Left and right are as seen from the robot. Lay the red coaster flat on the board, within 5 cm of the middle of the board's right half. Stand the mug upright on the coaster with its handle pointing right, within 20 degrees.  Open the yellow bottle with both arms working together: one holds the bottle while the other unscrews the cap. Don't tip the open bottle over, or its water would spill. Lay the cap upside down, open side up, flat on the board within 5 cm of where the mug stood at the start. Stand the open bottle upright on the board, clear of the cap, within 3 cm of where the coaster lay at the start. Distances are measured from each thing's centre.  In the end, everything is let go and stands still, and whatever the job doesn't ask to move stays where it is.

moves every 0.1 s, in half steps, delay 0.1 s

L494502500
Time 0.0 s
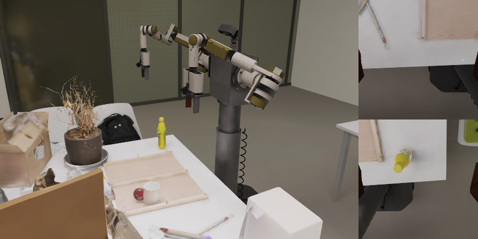C520 R442620775501600498469502595085 L514617599499600497465502594084

L478510502502506501500
L455520506506512502500
L435532508506518500500
L419546510508522501500
L403562514507526503500
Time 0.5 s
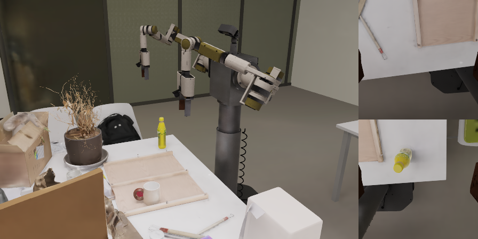C520 R442620775501600498469502595085 L503622601497600501475499597084

L396578516507530503500
L386594519507532503500
L387612521507534505500
L388628524504538506500
L395642524502538505500
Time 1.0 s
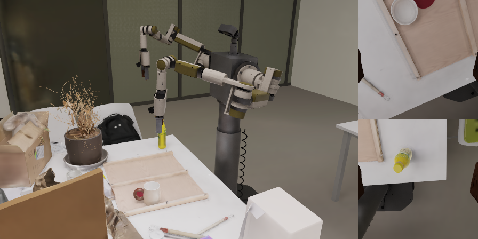C520 R442620775501600498469502595085 L470649606493599509511492599084

L404652528502538505500
L417660533500540506500
L433662537498540506500
L452664537499538504500
L463660535499536504500
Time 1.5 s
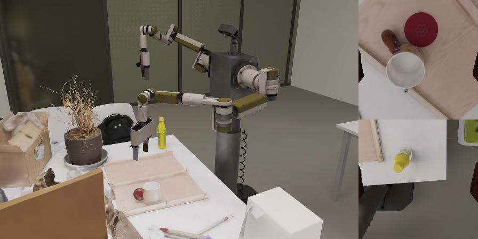C520 R442620775501600498469502595085 L450686613491599511544494589084

L477648538497534503500
L488634536495530502500
L496614533495526502500
L500590528497522501500
L505568521500516500500
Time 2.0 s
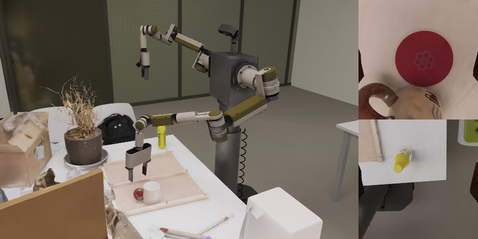C520 R442620775501600498469502595085 L444723622490599510570499571084

L504540512499510502500
L501516503
L501504498
hold
hold
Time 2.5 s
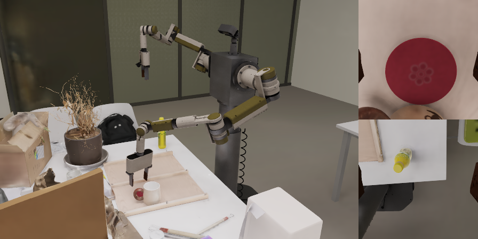C520 R442620775501600498469502595085 L445728624490599511573500568084

hold
L500512500500498500494
L501518503500498500494
L500516504
L499516504
L499516504
L500514504
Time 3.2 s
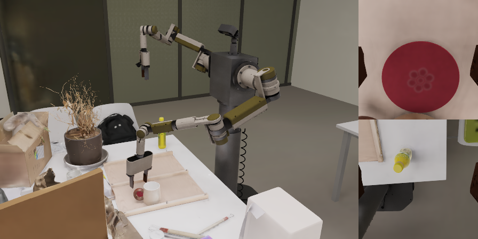C520 R442620775501600498469502595085 L444732625490599510573500569079

L501512503
L499512502500502500505
L499510502500502500505
L501510503
L500510500
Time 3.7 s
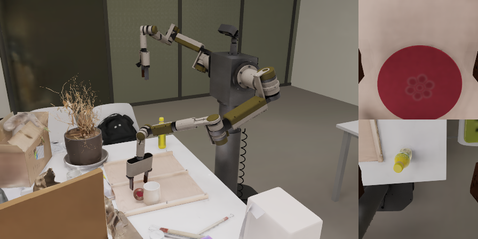C520 R442620775501600498469502595085 L444735625490599510573500568084

L500508500
L499506502
L499506502
L500506500
L501506498
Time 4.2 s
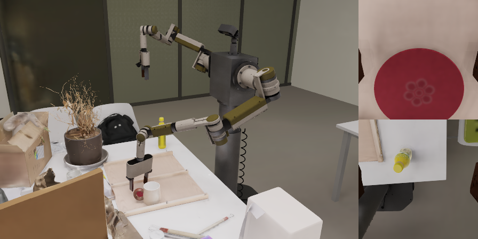C520 R442620775501600498469502595085 L444736625490599510573500568084

L500504500
L500504500
L500506500
L502506501
L502504501
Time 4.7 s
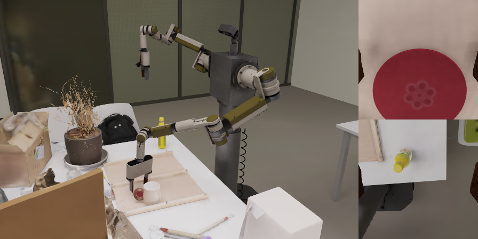C520 R442620775501600498469502595085 L444738625490599510573500568084

L500506500
L498506499
L500504500
L500504500
L501504498
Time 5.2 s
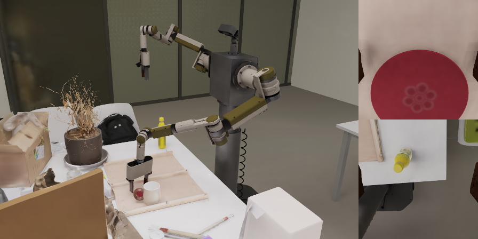C520 R442620775501600498469502595085 L444739625490599510573500568084

hold
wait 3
L502506501
L503510499
L503510499
L500508500
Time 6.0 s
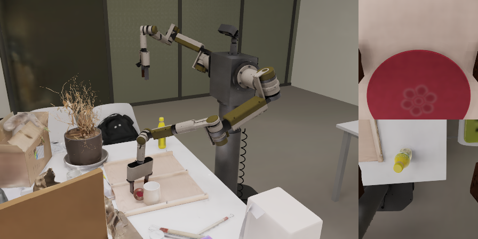C520 R442620775501600498469502595085 L445741625490599511573500568084

L501506498
L505504493
L508502490
L508500490
L508500490
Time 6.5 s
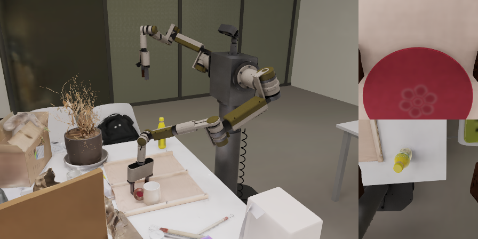C520 R442620775501600498469502595085 L446742624490599511574500567084

L508500490
L505502493500498500495
L503502497501498498495
L503500499501500498493
L500500500500500500495
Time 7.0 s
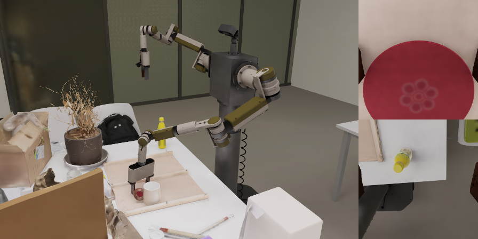C520 R442620775501600498469502595085 L447741623490599511574500568083

L498500499500500500495
L497490503500500500507
L493480506
L496474505
L497472501
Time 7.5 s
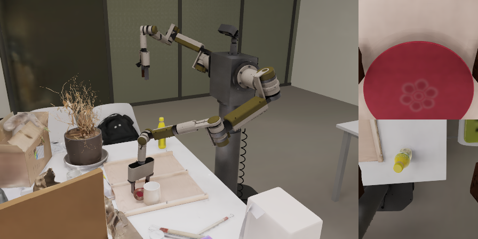C520 R442620775501600498469502595085 L446739624490599511574500568083

L499472497
L499472497
L501484498
L500496500
hold
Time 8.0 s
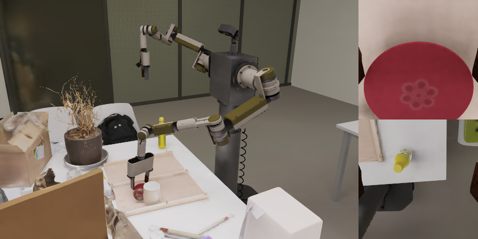C520 R442620775501600498469502595085 L446733624490599511574500568083

hold
L494500528499500502500
L480498604503500508500
L471494696508500512500
L475484758514502514500
L489472778518504515500
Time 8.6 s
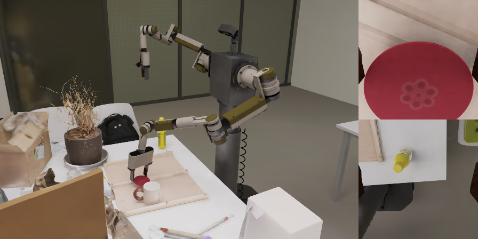C520 R442620775501600498469502595085 L441732659482597516572502569083

L505468737518504513500
L510476654514502508500
L508490563
L500498511
hold
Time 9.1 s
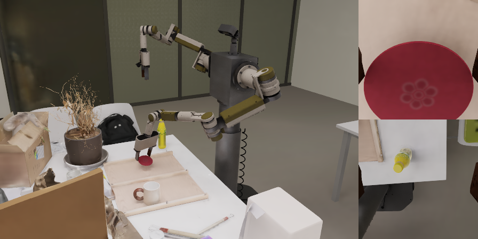C520 R442620775501600498469502595085 L442727694476594526573500568083

hold
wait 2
L500508500
L500518500
L502522501
L502522501
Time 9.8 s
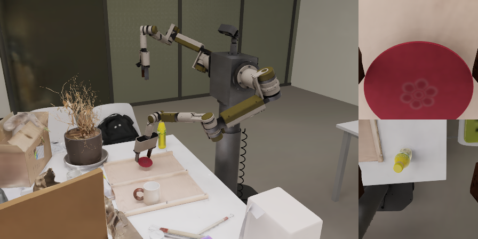C520 R442620775501600498469502595085 L442729693476594525573500569083

L500522500
L499522502
L501522503
L501522503
L500524500
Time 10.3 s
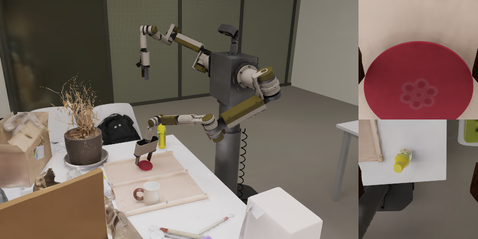C520 R442620775501600498469502595085 L442735693476594525573500569083

L502522501
L502516501
L499510502
L499508502
L500510500
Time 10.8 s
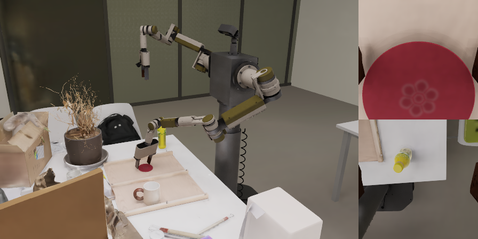C520 R442620775501600498469502595085 L441740693476594525573500569082

L500506500
hold
L500500500500500500514
hold
hold
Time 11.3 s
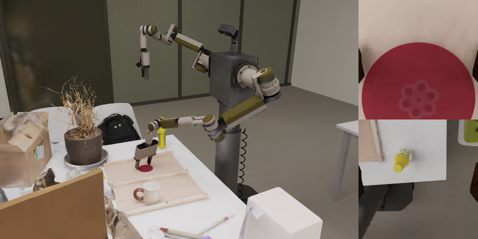C520 R442620775501600498469502595085 L441741693476594525573500569084

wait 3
L499488504
L496478505
L497474503
L497472501
L498472499
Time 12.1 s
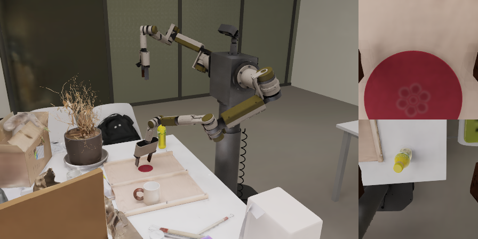C520 R442620775501600498469502595085 L441736695476594526573500568084

L499472497
L499472497
L499472497
L499484497
hold
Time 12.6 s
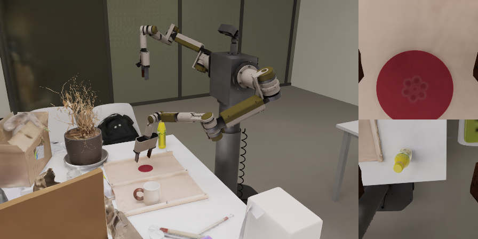C520 R442620775501600498469502595085 L441729695476594526573500568084

hold
hold
L499500485498498499500
L502496445497488497500
L506488393497474492500
L512480350497466490500
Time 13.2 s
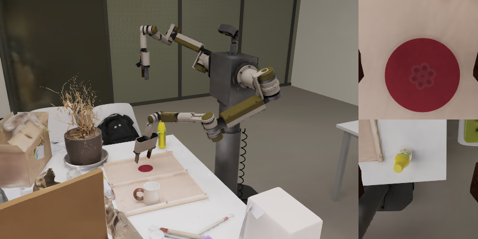C520 R442620775501600498469502595085 L442728687477595523568499573084

L523470321495458490500
L534462301493452489500
L549452298493450489500
L560446313495452492500
L564446330494454493500
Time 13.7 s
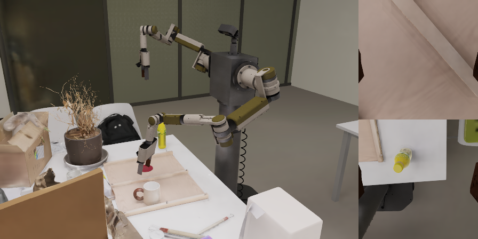C520 R442620775501600498469502595085 L451719639480598509532498595084

L565452358495460496500
L554462396497470497500
L532478439498482499500
L511492476498492499500
L503498497
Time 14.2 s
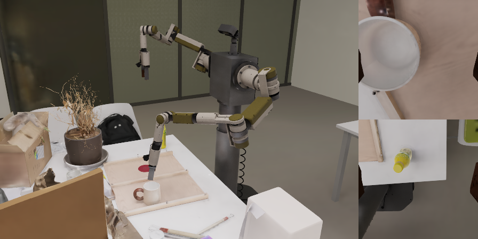C520 R442620775501600498469502595085 L464709611482598500504500600084

hold
hold
hold
L500512500500500500491
L500522500500500500491
L501526503500500500481
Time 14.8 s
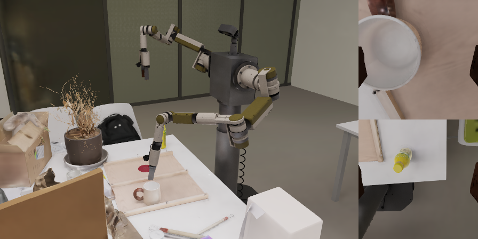C520 R442620775501600498469502595085 L464710610482598500503500600078

L499524502500500500481
L502524501500500500481
L501526503500500500483
L501526503500502500487
L500526500500502500492
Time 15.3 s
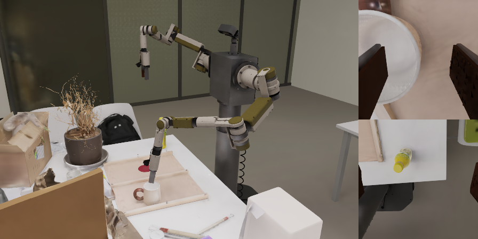C520 R442620775501600498469502595085 L464717611482598500503500600044

L500526500
L500526500
L502526501
L502524501
L500514500
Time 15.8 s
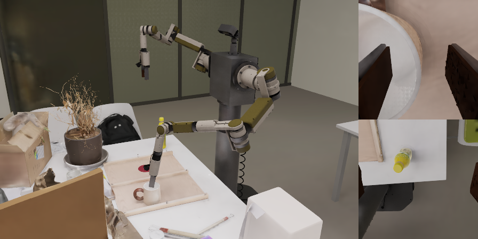C520 R442620775501600498469502595085 L464724611482598501503500600040

L500506500
L500506500
L500506500
L499506502
hold
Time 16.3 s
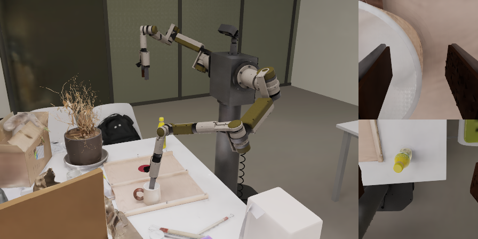C520 R442620775501600498469502595085 L464726611482598501503500600040

hold
L500500500500500500491
L500500500500500500491
L500500500500500500481
L501500498500500500481
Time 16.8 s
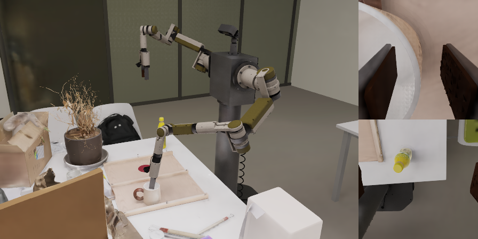C520 R442620775501600498469502595085 L464726611482598501503500600027

L501500498500500500485
L500500500500500500488
L500500500500500500493
L500500500500500500494
L500500500500500500495
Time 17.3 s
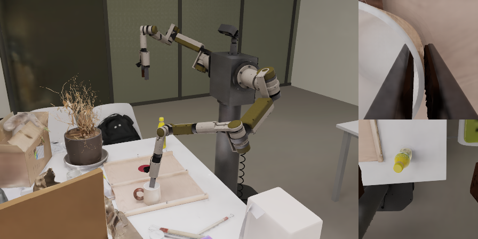C520 R442620775501600498469502595085 L464726611482598500504500600007

L500500500500500500495
L500490500
L500480500
L500476500
L498474499
L498476499
L498476499
L500476500
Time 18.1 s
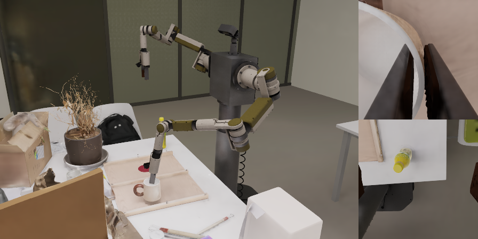C520 R442620775501600498469502595085 L464720612482598501504500600007

L500476500
L499486497
L499496497
hold
hold
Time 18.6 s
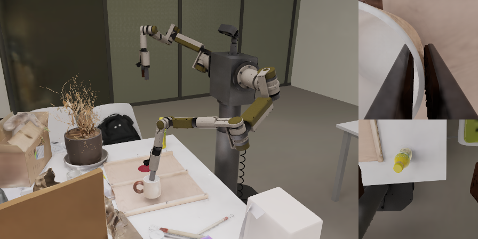C520 R442620775501600498469502595085 L464717612482598501504500600007

hold
L494500517500504500495
L476502564501520498495
L460504624501540498495
L449502680500552500495
L456498712500560500495
L468492732503566499495
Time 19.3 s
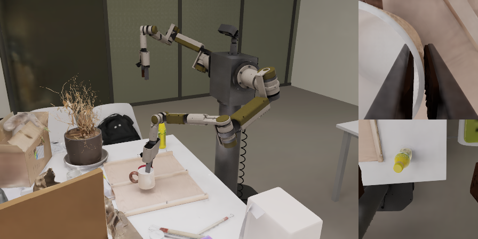C520 R442620775501600498469502595085 L456717639484599505535500594007

L484486735502564501495
L500482714501556503495
L510482673502546501495
L511486607500528500495
L505494543500510500495
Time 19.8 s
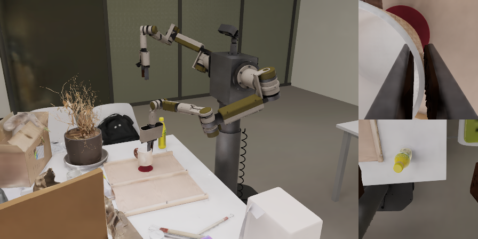C520 R442620775501600498469502595085 L454714691489598514576500565006

L501500509
hold
hold
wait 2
L503510497500512500495
L507520494500524500495
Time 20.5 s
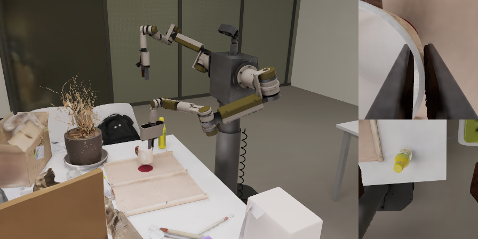C520 R442620775501600498469502595085 L455714694490598514580500560006

L505524491500526500495
L505524491500526500495
L505524491500526500495
L505524491500528500495
L505524491500526500495
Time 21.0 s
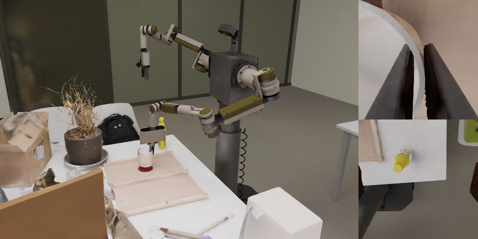C520 R442620775501600498469502595085 L456720692493598516592500539006

L505524493500526500495
L502518494500514500495
L501510498
L502508501
L500510500
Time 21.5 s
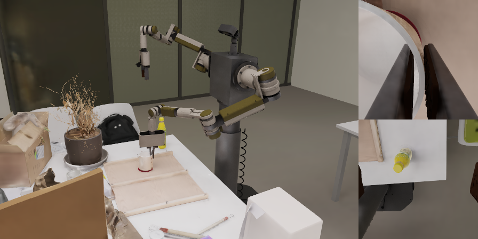C520 R442620775501600498469502595085 L457724690495599517597500526006

L500506500
hold
L500500500500500500527
L500500500501500498527
L500500500501500498511
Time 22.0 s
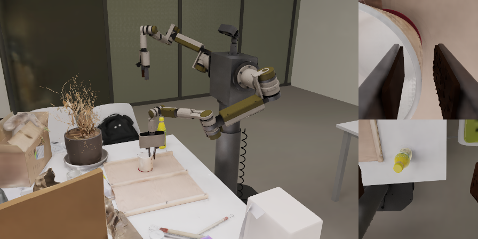C520 R442620775501600498469502595085 L457725690495598517597500526027

hold
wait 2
L500488500500500500504
L500476500
L500474500500500500506
L498474499500500500505
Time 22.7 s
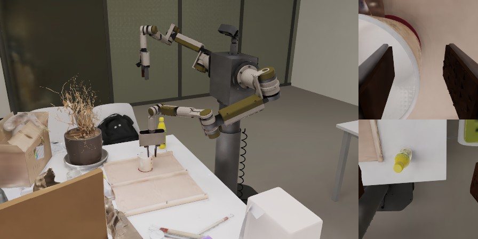C520 R442620775501600498469502595085 L456722691495598517597500525038

L498472499500500500506
L498472499500500500505
L499472497500500500506
L499472497500498500505
L500486500
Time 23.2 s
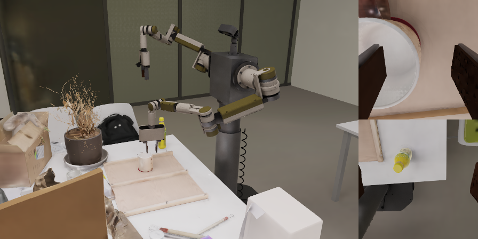C520 R442620775501600498469502595085 L456714691495598517597500526050

L500496500
hold
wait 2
R499508497500502496500
R495530492499506487500
R489560483497510475500
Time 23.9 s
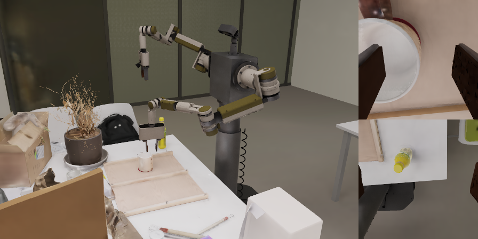C520 R441622775505600497471504596085 L456713691495598517597500526050

R487590478494516464500
R488618476494522455500
R491642478494526448500
R498664482495530445500
R505678491499534446500
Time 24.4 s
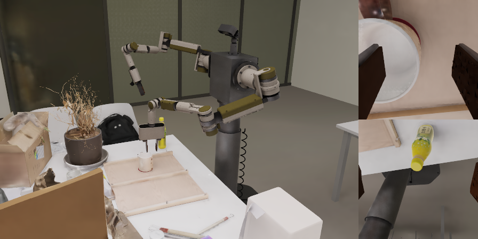C520 R438650769540591487494517598085 L456713691495598517597500526050

R518688498501538447500
R531690509504538450500
R540680519507536458500
R547664522508532462500
R548638527508528469500
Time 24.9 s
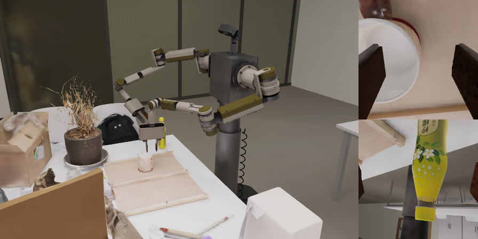C520 R443697770567567469534509594085 L456713691495598517597500526050

R540604524508520479500
R526560516504510489500
R511522504502504494500
R504504501
hold
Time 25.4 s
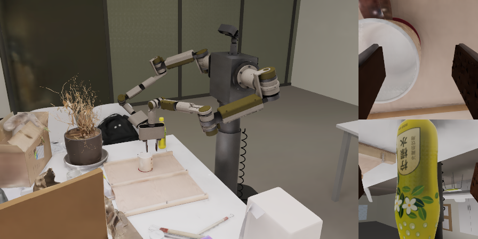C520 R450716774572559463546500589085 L456713691495598517597500526050

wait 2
R511502493 L500492496508500512500
R521504489 L499482491518500522500
R526502488 L501480479519496522500
R525502490 L501480481518492520500
R522502491 L503480482519492518500
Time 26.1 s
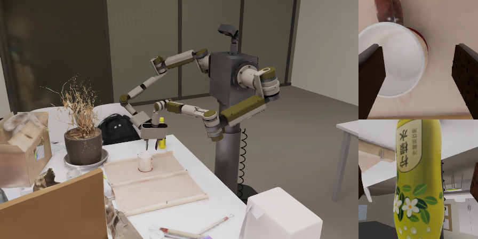C520 R454716772572559463546500589085 L456709690481594529595511528050

R523504490 L502480484521490517500
R526504488 L503480482521488517500
R525502490 L504482482520490514500
R525502490 L504482482521490512500
R525502490 L502480484521488512500
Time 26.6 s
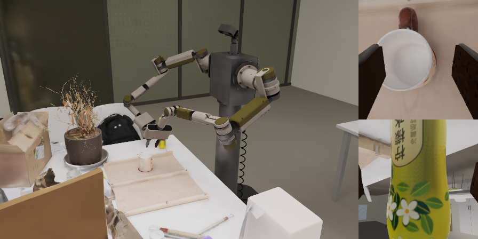C520 R461717768572559463546500589085 L456703687464582544590518540050

R523502490 L502482484521486512500
R523504490 L502482484522488510500
R526504488 L504482482522488508500
R526502488 L502480484521488508500
R517502494 L502482484520490510505
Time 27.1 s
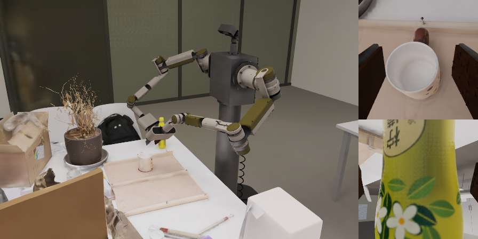C520 R467718765572559463546500589085 L456697683450567555582517554050

R510502497 L504482484521490508505
R505500498 L504482484521490506500
L501480485521490508500
R499500502500500500490 L501482485521492508500
R499500502500500500490 L503482486521494508500
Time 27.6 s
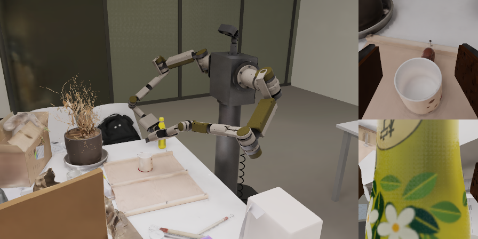C520 R469718764572559463546500589081 L456690680440550562576511564055

R500500500500500500480 L504482484521494508500
R500500500500500500480 L503482486521494508500
R500500500500500500480 L501480485521494508500
R500500500500500500480 L503482486519496507500
R500500500500500500480 L503482486519498507500
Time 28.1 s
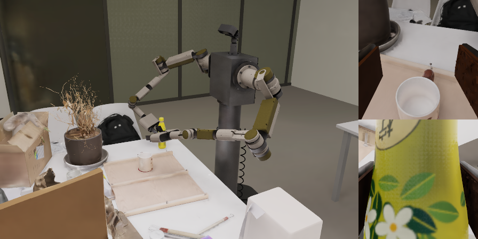C520 R469718764572559463546500589055 L457684677433531568572503569055

R500500500500500500480 L503480486519498505500
R500490500500500500490 L501482485519500505500
R500478500500500500490 L501482485518502509500
R500474500500500500490 L503484486514502509500
R498474499 L503482486516502508500
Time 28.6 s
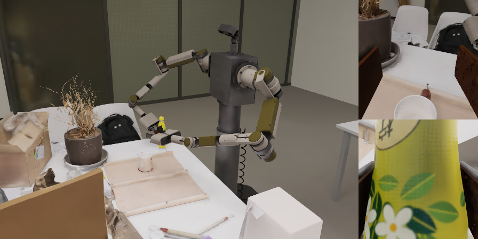C520 R469716765572559463546500589054 L458678674432513572572495569055

R498474499 L502480488516502508500
R500474500 L501482487514504508500
R500474500 L501480487514506508500
R498474499 L501480487514506508500
R498474499 L502480488512508509500
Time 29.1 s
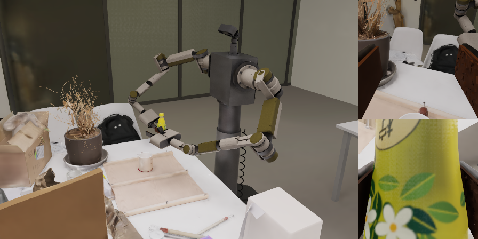C520 R469709764572559463546500589054 L458672670434497575575490566055

R498474499 L502482488510508508500
R500474500 L502480490512510509500
R500474500 L502478490512512509500
R500474500 L500480489507512509500
R498474499 L502480490507512509500
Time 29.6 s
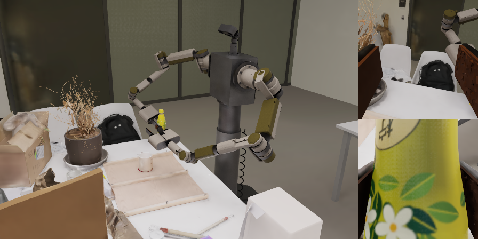C520 R469702764572559463546500589054 L459666667442484580582490557055

R498474499 L502480490507514509500
R500474500 L500480489505514508500
R500474500 L500480489503514508500
R498474499 L502480490502516507500
R498474499 L502478490502518507500
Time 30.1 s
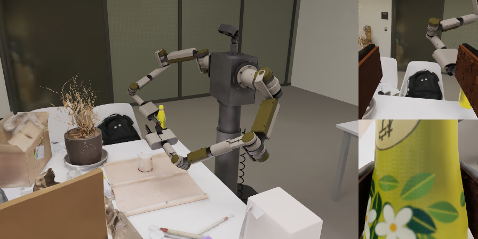C520 R469696764572559463546500589054 L460661664456475586589494544055

R500474500 L501478487502516507500
R500472500 L502478490500518506500
R498472499 L500480489498518506500
R498474499 L500480489497518503500
R500474500 L502480490497520503500
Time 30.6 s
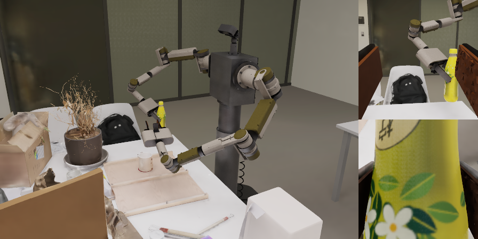C520 R469689764572559463546500589054 L461655660472473592596499528055

R500484500 L500488496497510503500
L496498500
hold
hold
hold
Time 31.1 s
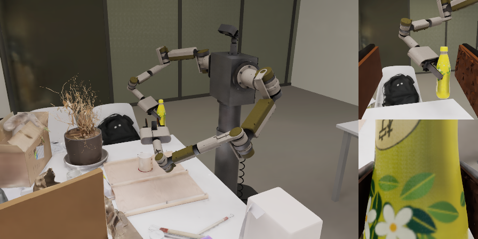C520 R469686764572559463546500589054 L461652660479474594598500522055

R495502485499502502490
R480508445501506503490
R465510395501512503490
R460510346501516503490
R463508311501518503490
R468502285499520502490
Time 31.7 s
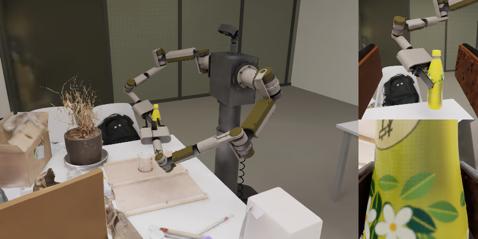C520 R460689733564562454558500581054 L461652660479474594598500522055

R482494275500522500490
R495488280498522499490
R510482292496520499490
R522478322497516497490
R525480366499512497490
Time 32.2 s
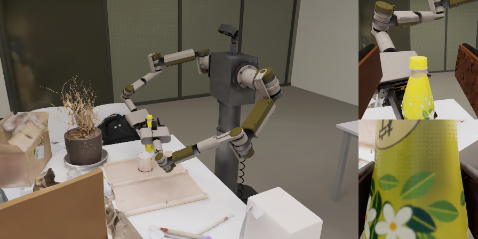C520 R457686683555560442573500569054 L461652660479474594598500522055

R519488422498506499490
R509496469
R502500494
hold
hold
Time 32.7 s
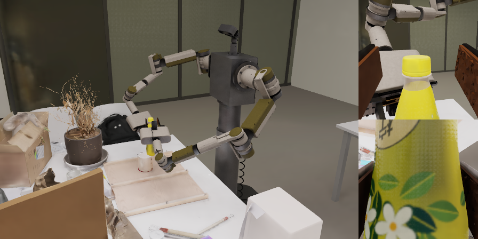C520 R460684668553559439576500565054 L461652660479474594598500522055

hold
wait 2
L496500509
L491498518
L492498522
L493500525
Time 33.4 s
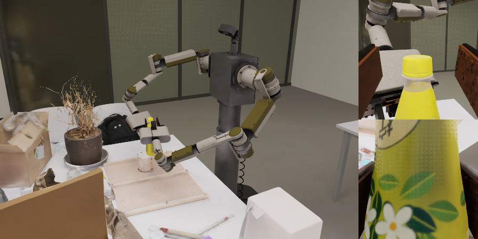C520 R460684668552559439576501565054 L460653662479474594598500522055

L493500523502502501495
L495498524502502501495
L495498526
L495500524
L496500516
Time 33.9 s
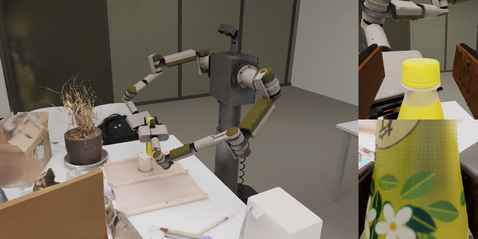C520 R460684668552559439576501565054 L458653668480474594598500521051

L498500510
L500500506
L500500506
hold
hold
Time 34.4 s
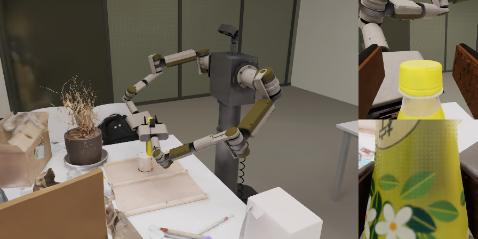C520 R460684668552559439576501565054 L458653670480474594598500521051

L500500500500500500491
L500500500500500500491
L500500500500500500481
L500500500500500500481
L500500500500500500481
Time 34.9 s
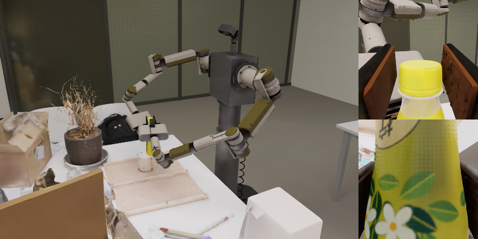C520 R460684668552559439576500565054 L458653670480474594598500521031

L500500500500500500481
L500500500500500500481
L500500500500500500491
L500500500500500500491
L498500499500492500491
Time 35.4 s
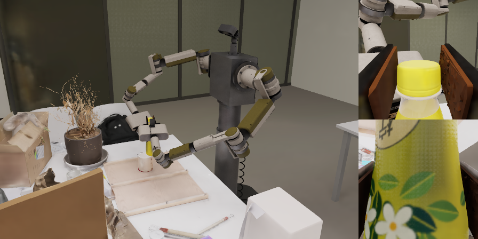C520 R460684668552559439576500565054 L458653670480474594598500521030

L498500499500484500490
L501498498500474500490
L501498496500466500490
L503500493500466500490
L503500493500466500490
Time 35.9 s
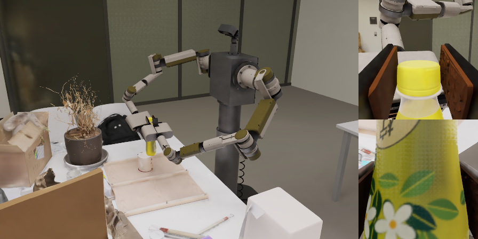C520 R460684668552559439576501565054 L457653671459474587591500542030

L501500496500464500490
L503500497500464500490
L503498497503466499490
L503500497503466499490
L503498499503464499490
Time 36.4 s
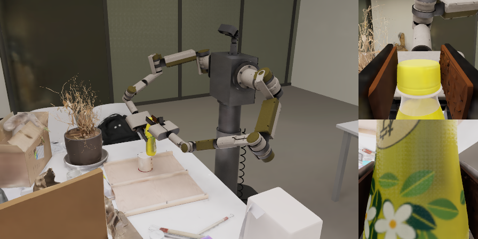C520 R460684668552559438576500565054 L456653671432474568571501571030

L501500498501464498490
L500500500503466497490
L500500500503466499490
L502498501503466499490
L499500502503466499490
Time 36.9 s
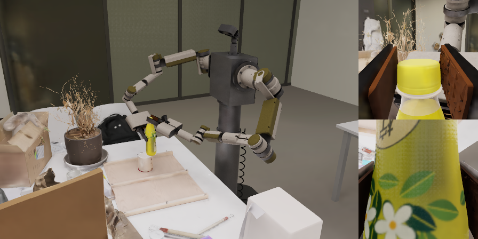C520 R460683668552559438576500565054 L456652670413474541543501590030

L500498504503466499490
L501498503503464499490
L500498504500466500490
L500496504500466500490
L500496504503466499490
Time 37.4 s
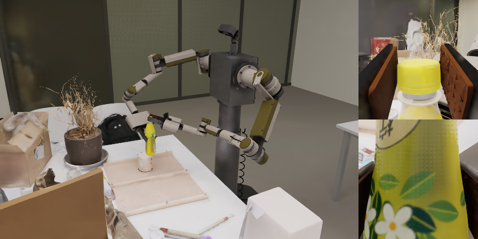C520 R459684668552559438576500564054 L456651669404473506506500600030

L500496506502466501490
L500496506500472500490
L501498509501480498490
L500486504500490500490
L499476504
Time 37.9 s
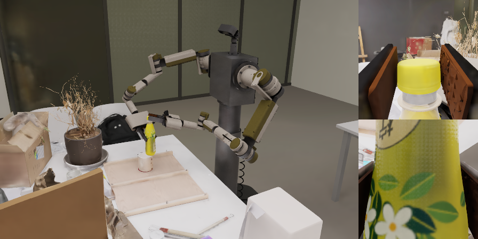C520 R459684668552559438576501565054 L456650668405474483483500599030

L500472500
L500470500
L499476491
L497484480
L497486473516504504490
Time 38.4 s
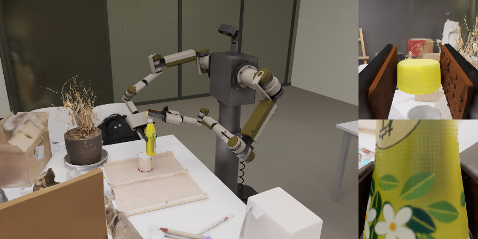C520 R460684668552559439576501565054 L456644667405474483482500598030

L499484474532508506490
L499484474534508506490
L498484476536508507490
L498484476536510507490
L498486476534510506490
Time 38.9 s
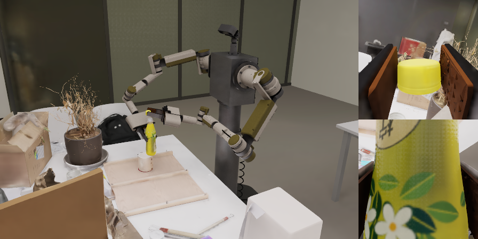C520 R460684668552559439576501565054 L455640660405474482492467594030

L499486474534508506490
L498484476534508506490
L497484475534510506490
L497484475533510508490
L499484474536508507490
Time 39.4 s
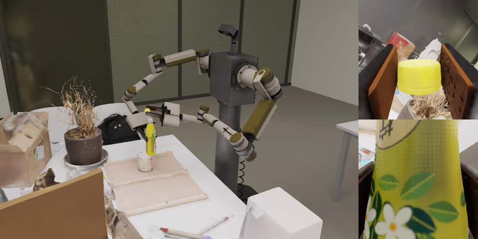C520 R460684668552559439576501565054 L455636655405474482502440580030

L498484476536508507490
L498484476534510506490
L498486476534510506490
L499484474533508508490
L498484476534508506490
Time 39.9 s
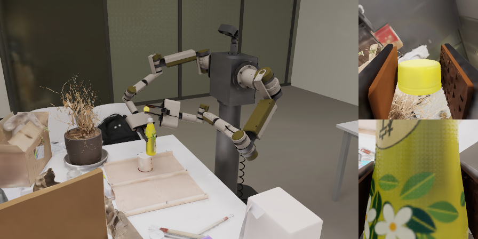C520 R460684668552559439576501565054 L454632648405473482514415551030

L497492484518506503490
L500498496
hold
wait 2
L500498500536508507490
L500500500572518514490
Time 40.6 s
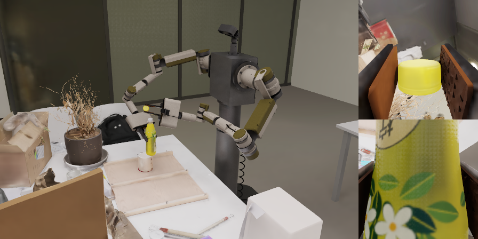C520 R460684668552559439576501565054 L454631646405474482518409538030

L500500500580522515490
L500500500580522515490
L500500500578522514490
L500500500578522514490
L501500498578520514490
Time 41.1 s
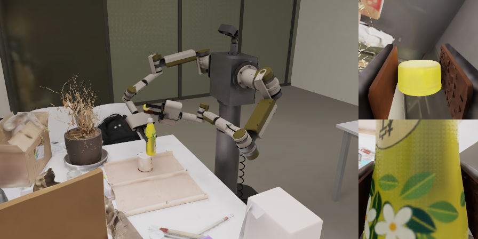C520 R460684668552559439576501565054 L454631646405474482531417454030

L500500500580520515490
L500500500544512508490
L500500500506502502490
hold
hold
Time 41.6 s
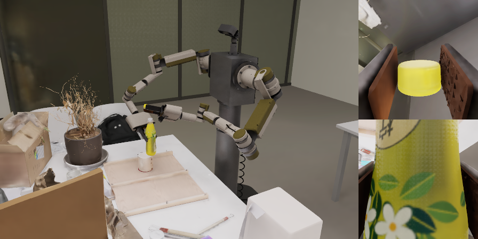C520 R460684668552559439576501565054 L454630646405474482531441426030

L495514496503500497490
L484552481510500491490
L474602462522500482490
L471646446531496475490
L474684426537492471490
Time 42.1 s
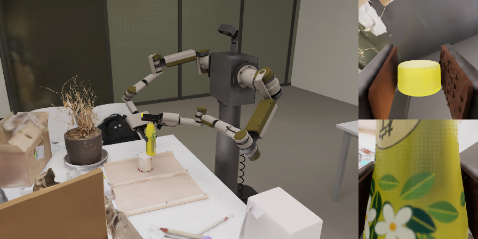C520 R460684668552559439576501565054 L450646641403485480525448419030

L488708412544488469490
L507718402548482469490
L527718399550476470490
L543706397547472473490
L553682405543472478490
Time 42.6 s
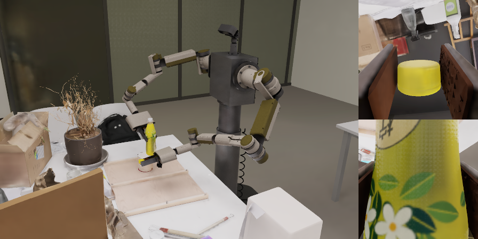C520 R460684668552559439576501565054 L451702617409524467529481406030

L556652419534474483490
L549608439526478488490
L531562464515486493490
L512524485505496498490
L501504496
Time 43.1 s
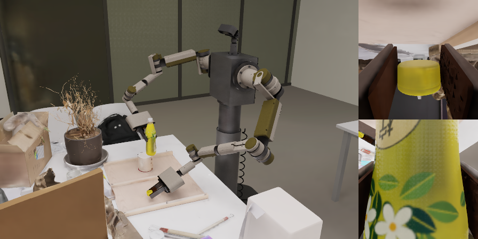C520 R460684668552559439576501565054 L462732601420544460544500410030

hold
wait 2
L500508500
L500516500501500496490
L501518503
L501518503501500496490
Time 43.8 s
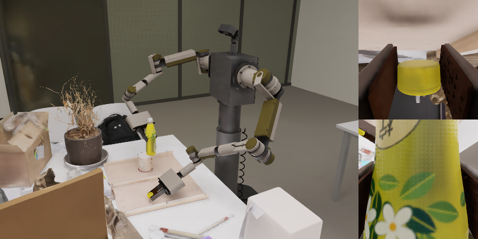C520 R460684668552559439576501565054 L462735600420546460545500411030

L500514500
L500510500
L499510502
L499510502
L500504500
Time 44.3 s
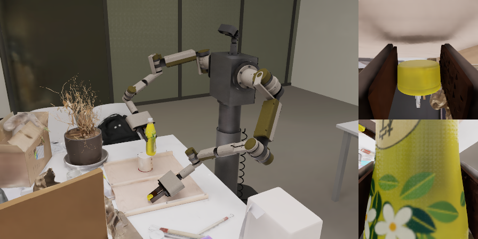C520 R460684668552559439576501565054 L462738600421547460545500411030

hold
L500500500500500500514
L500500500500500500507
hold
hold
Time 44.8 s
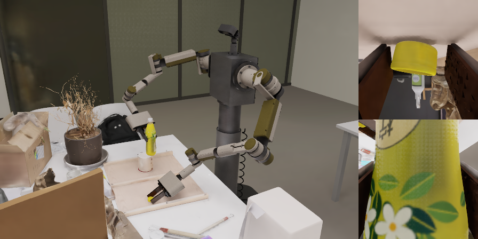C520 R460684668552559439576501565054 L462739600421547460545500411038

hold
hold
hold
hold
hold
L507494505500502500510
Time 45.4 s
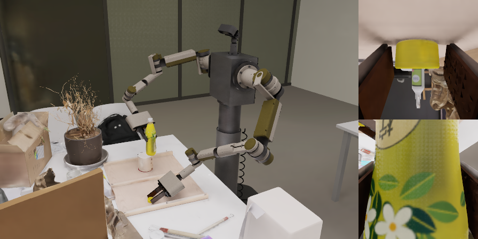C520 R460684668552559439576501565054 L462739600421547460545500411037

L514488508500504500510
L519486507500506500500
L519486507
L519486507498504499500
L518486509500506500500
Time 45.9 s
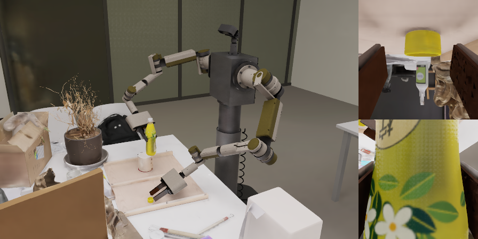C520 R460684668552559439576501565054 L466736603419547464541501409047

L519486507500506500500
L519486505498506499500
L519486507
L519484507500504500500
L516486508500506500500
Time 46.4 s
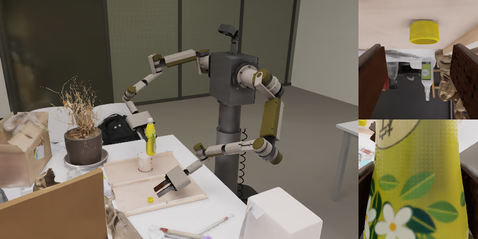C520 R460684668552559439576501565054 L471731605418547468536501407047

L517486506500506500500
L519486507500506500500
L519486507
L511492504
hold
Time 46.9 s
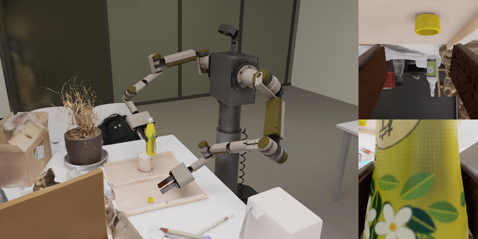C520 R460684668552559439576501565054 L475728608416547472533501405047

hold
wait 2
R497508492502504501490
R489532468506514500490
R481558437510526502490
R476578412511536504490
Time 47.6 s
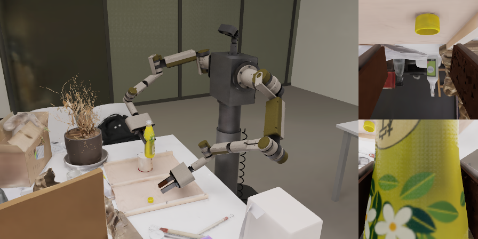C520 R456690661544563436583499556054 L475728608416547472532501405047

R475584396511542504490
R485580387507544503490
R494566380499544504490
R504550388495540502490
R516530395491536501490
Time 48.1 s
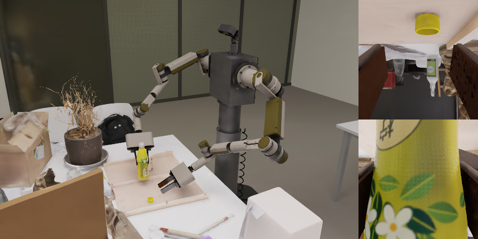C520 R450708634515566426598500520054 L475728608416547472532501405047

R521516410487528499490
R523506434488518498490
R517500461494510500490
R510498485
R503502497
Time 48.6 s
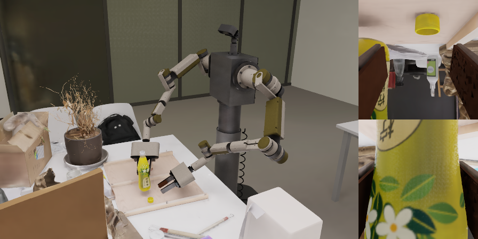C520 R453710617500559419600500500054 L475728608416547472532501405047

R500500500
hold
hold
hold
R500510500
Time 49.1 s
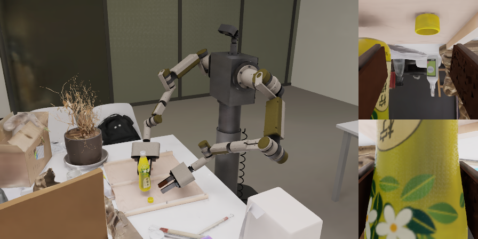C520 R454710617500559419600500500054 L475728608416547472532501405047

R500520500
R503518499
R503510499
R500510500
R500510500
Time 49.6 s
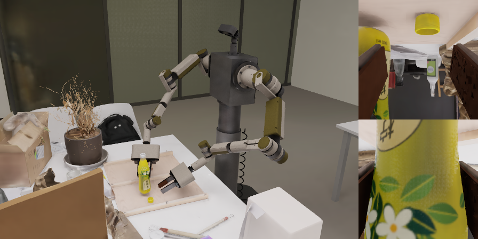C520 R453714617499559419600501500054 L475728608416547472532501405047

R500510500
R503508499
R503504499
hold
R500500500500500500531
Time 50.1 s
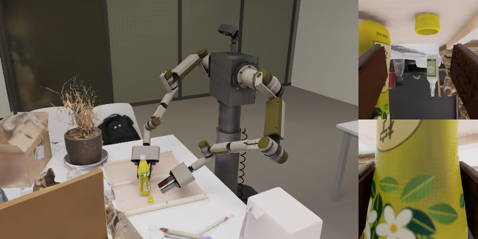C520 R453716617499559419600501500054 L475728608416547472532501405047

R500500500500500500531
R500500500500500500514
hold
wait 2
R501494509
R499488519
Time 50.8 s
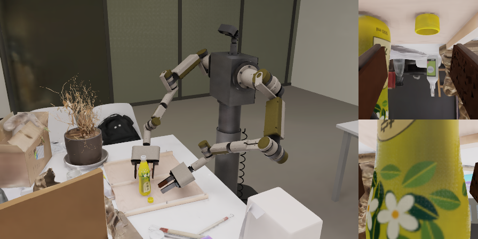C520 R454715616500559419600500500084 L475728608416547472532501405047

R502484522
R491488529
R496486526
R495486524
R495484524
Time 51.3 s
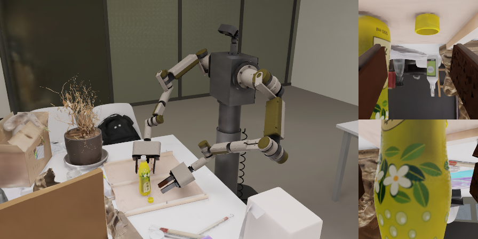C520 R454711622500559419600500500084 L475728608416547472532501405047

R497484525
R498486523
R500484523
R498484523
R498486523
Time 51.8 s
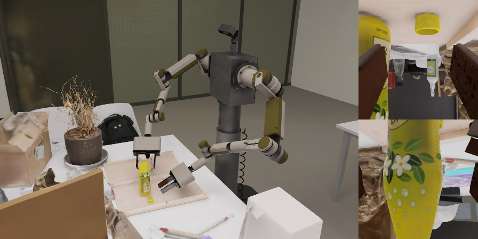C520 R455706628500558419600500500084 L475728608416547472532501405047

R498486523
R497484525
R497492514
R496498505
hold
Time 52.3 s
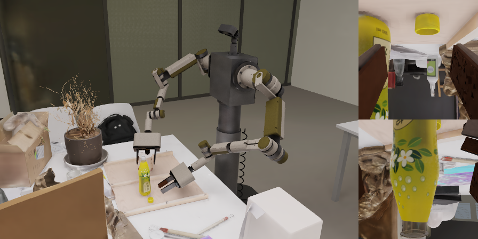C520 R454703632500558419600500500084 L475728608416547472532501405047

hold
hold
hold
hold
hold
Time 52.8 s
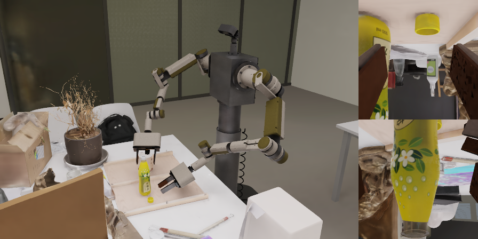C520 R454703632500558419600500500084 L475728608416547472532501405047

hold
hold
hold
hold
hold
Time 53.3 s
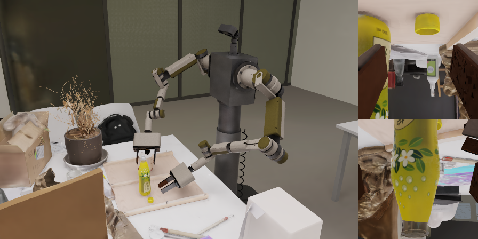C520 R454703632500558419600500500084 L475728608416547472532501405047

hold
hold
hold
hold
hold
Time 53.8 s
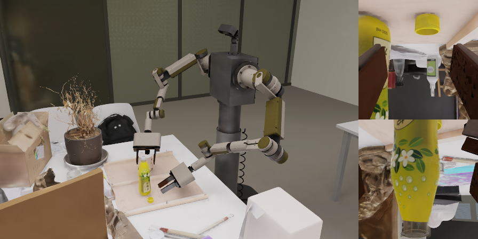C520 R454703632500558419600500500084 L475728608416547472532501405047

done
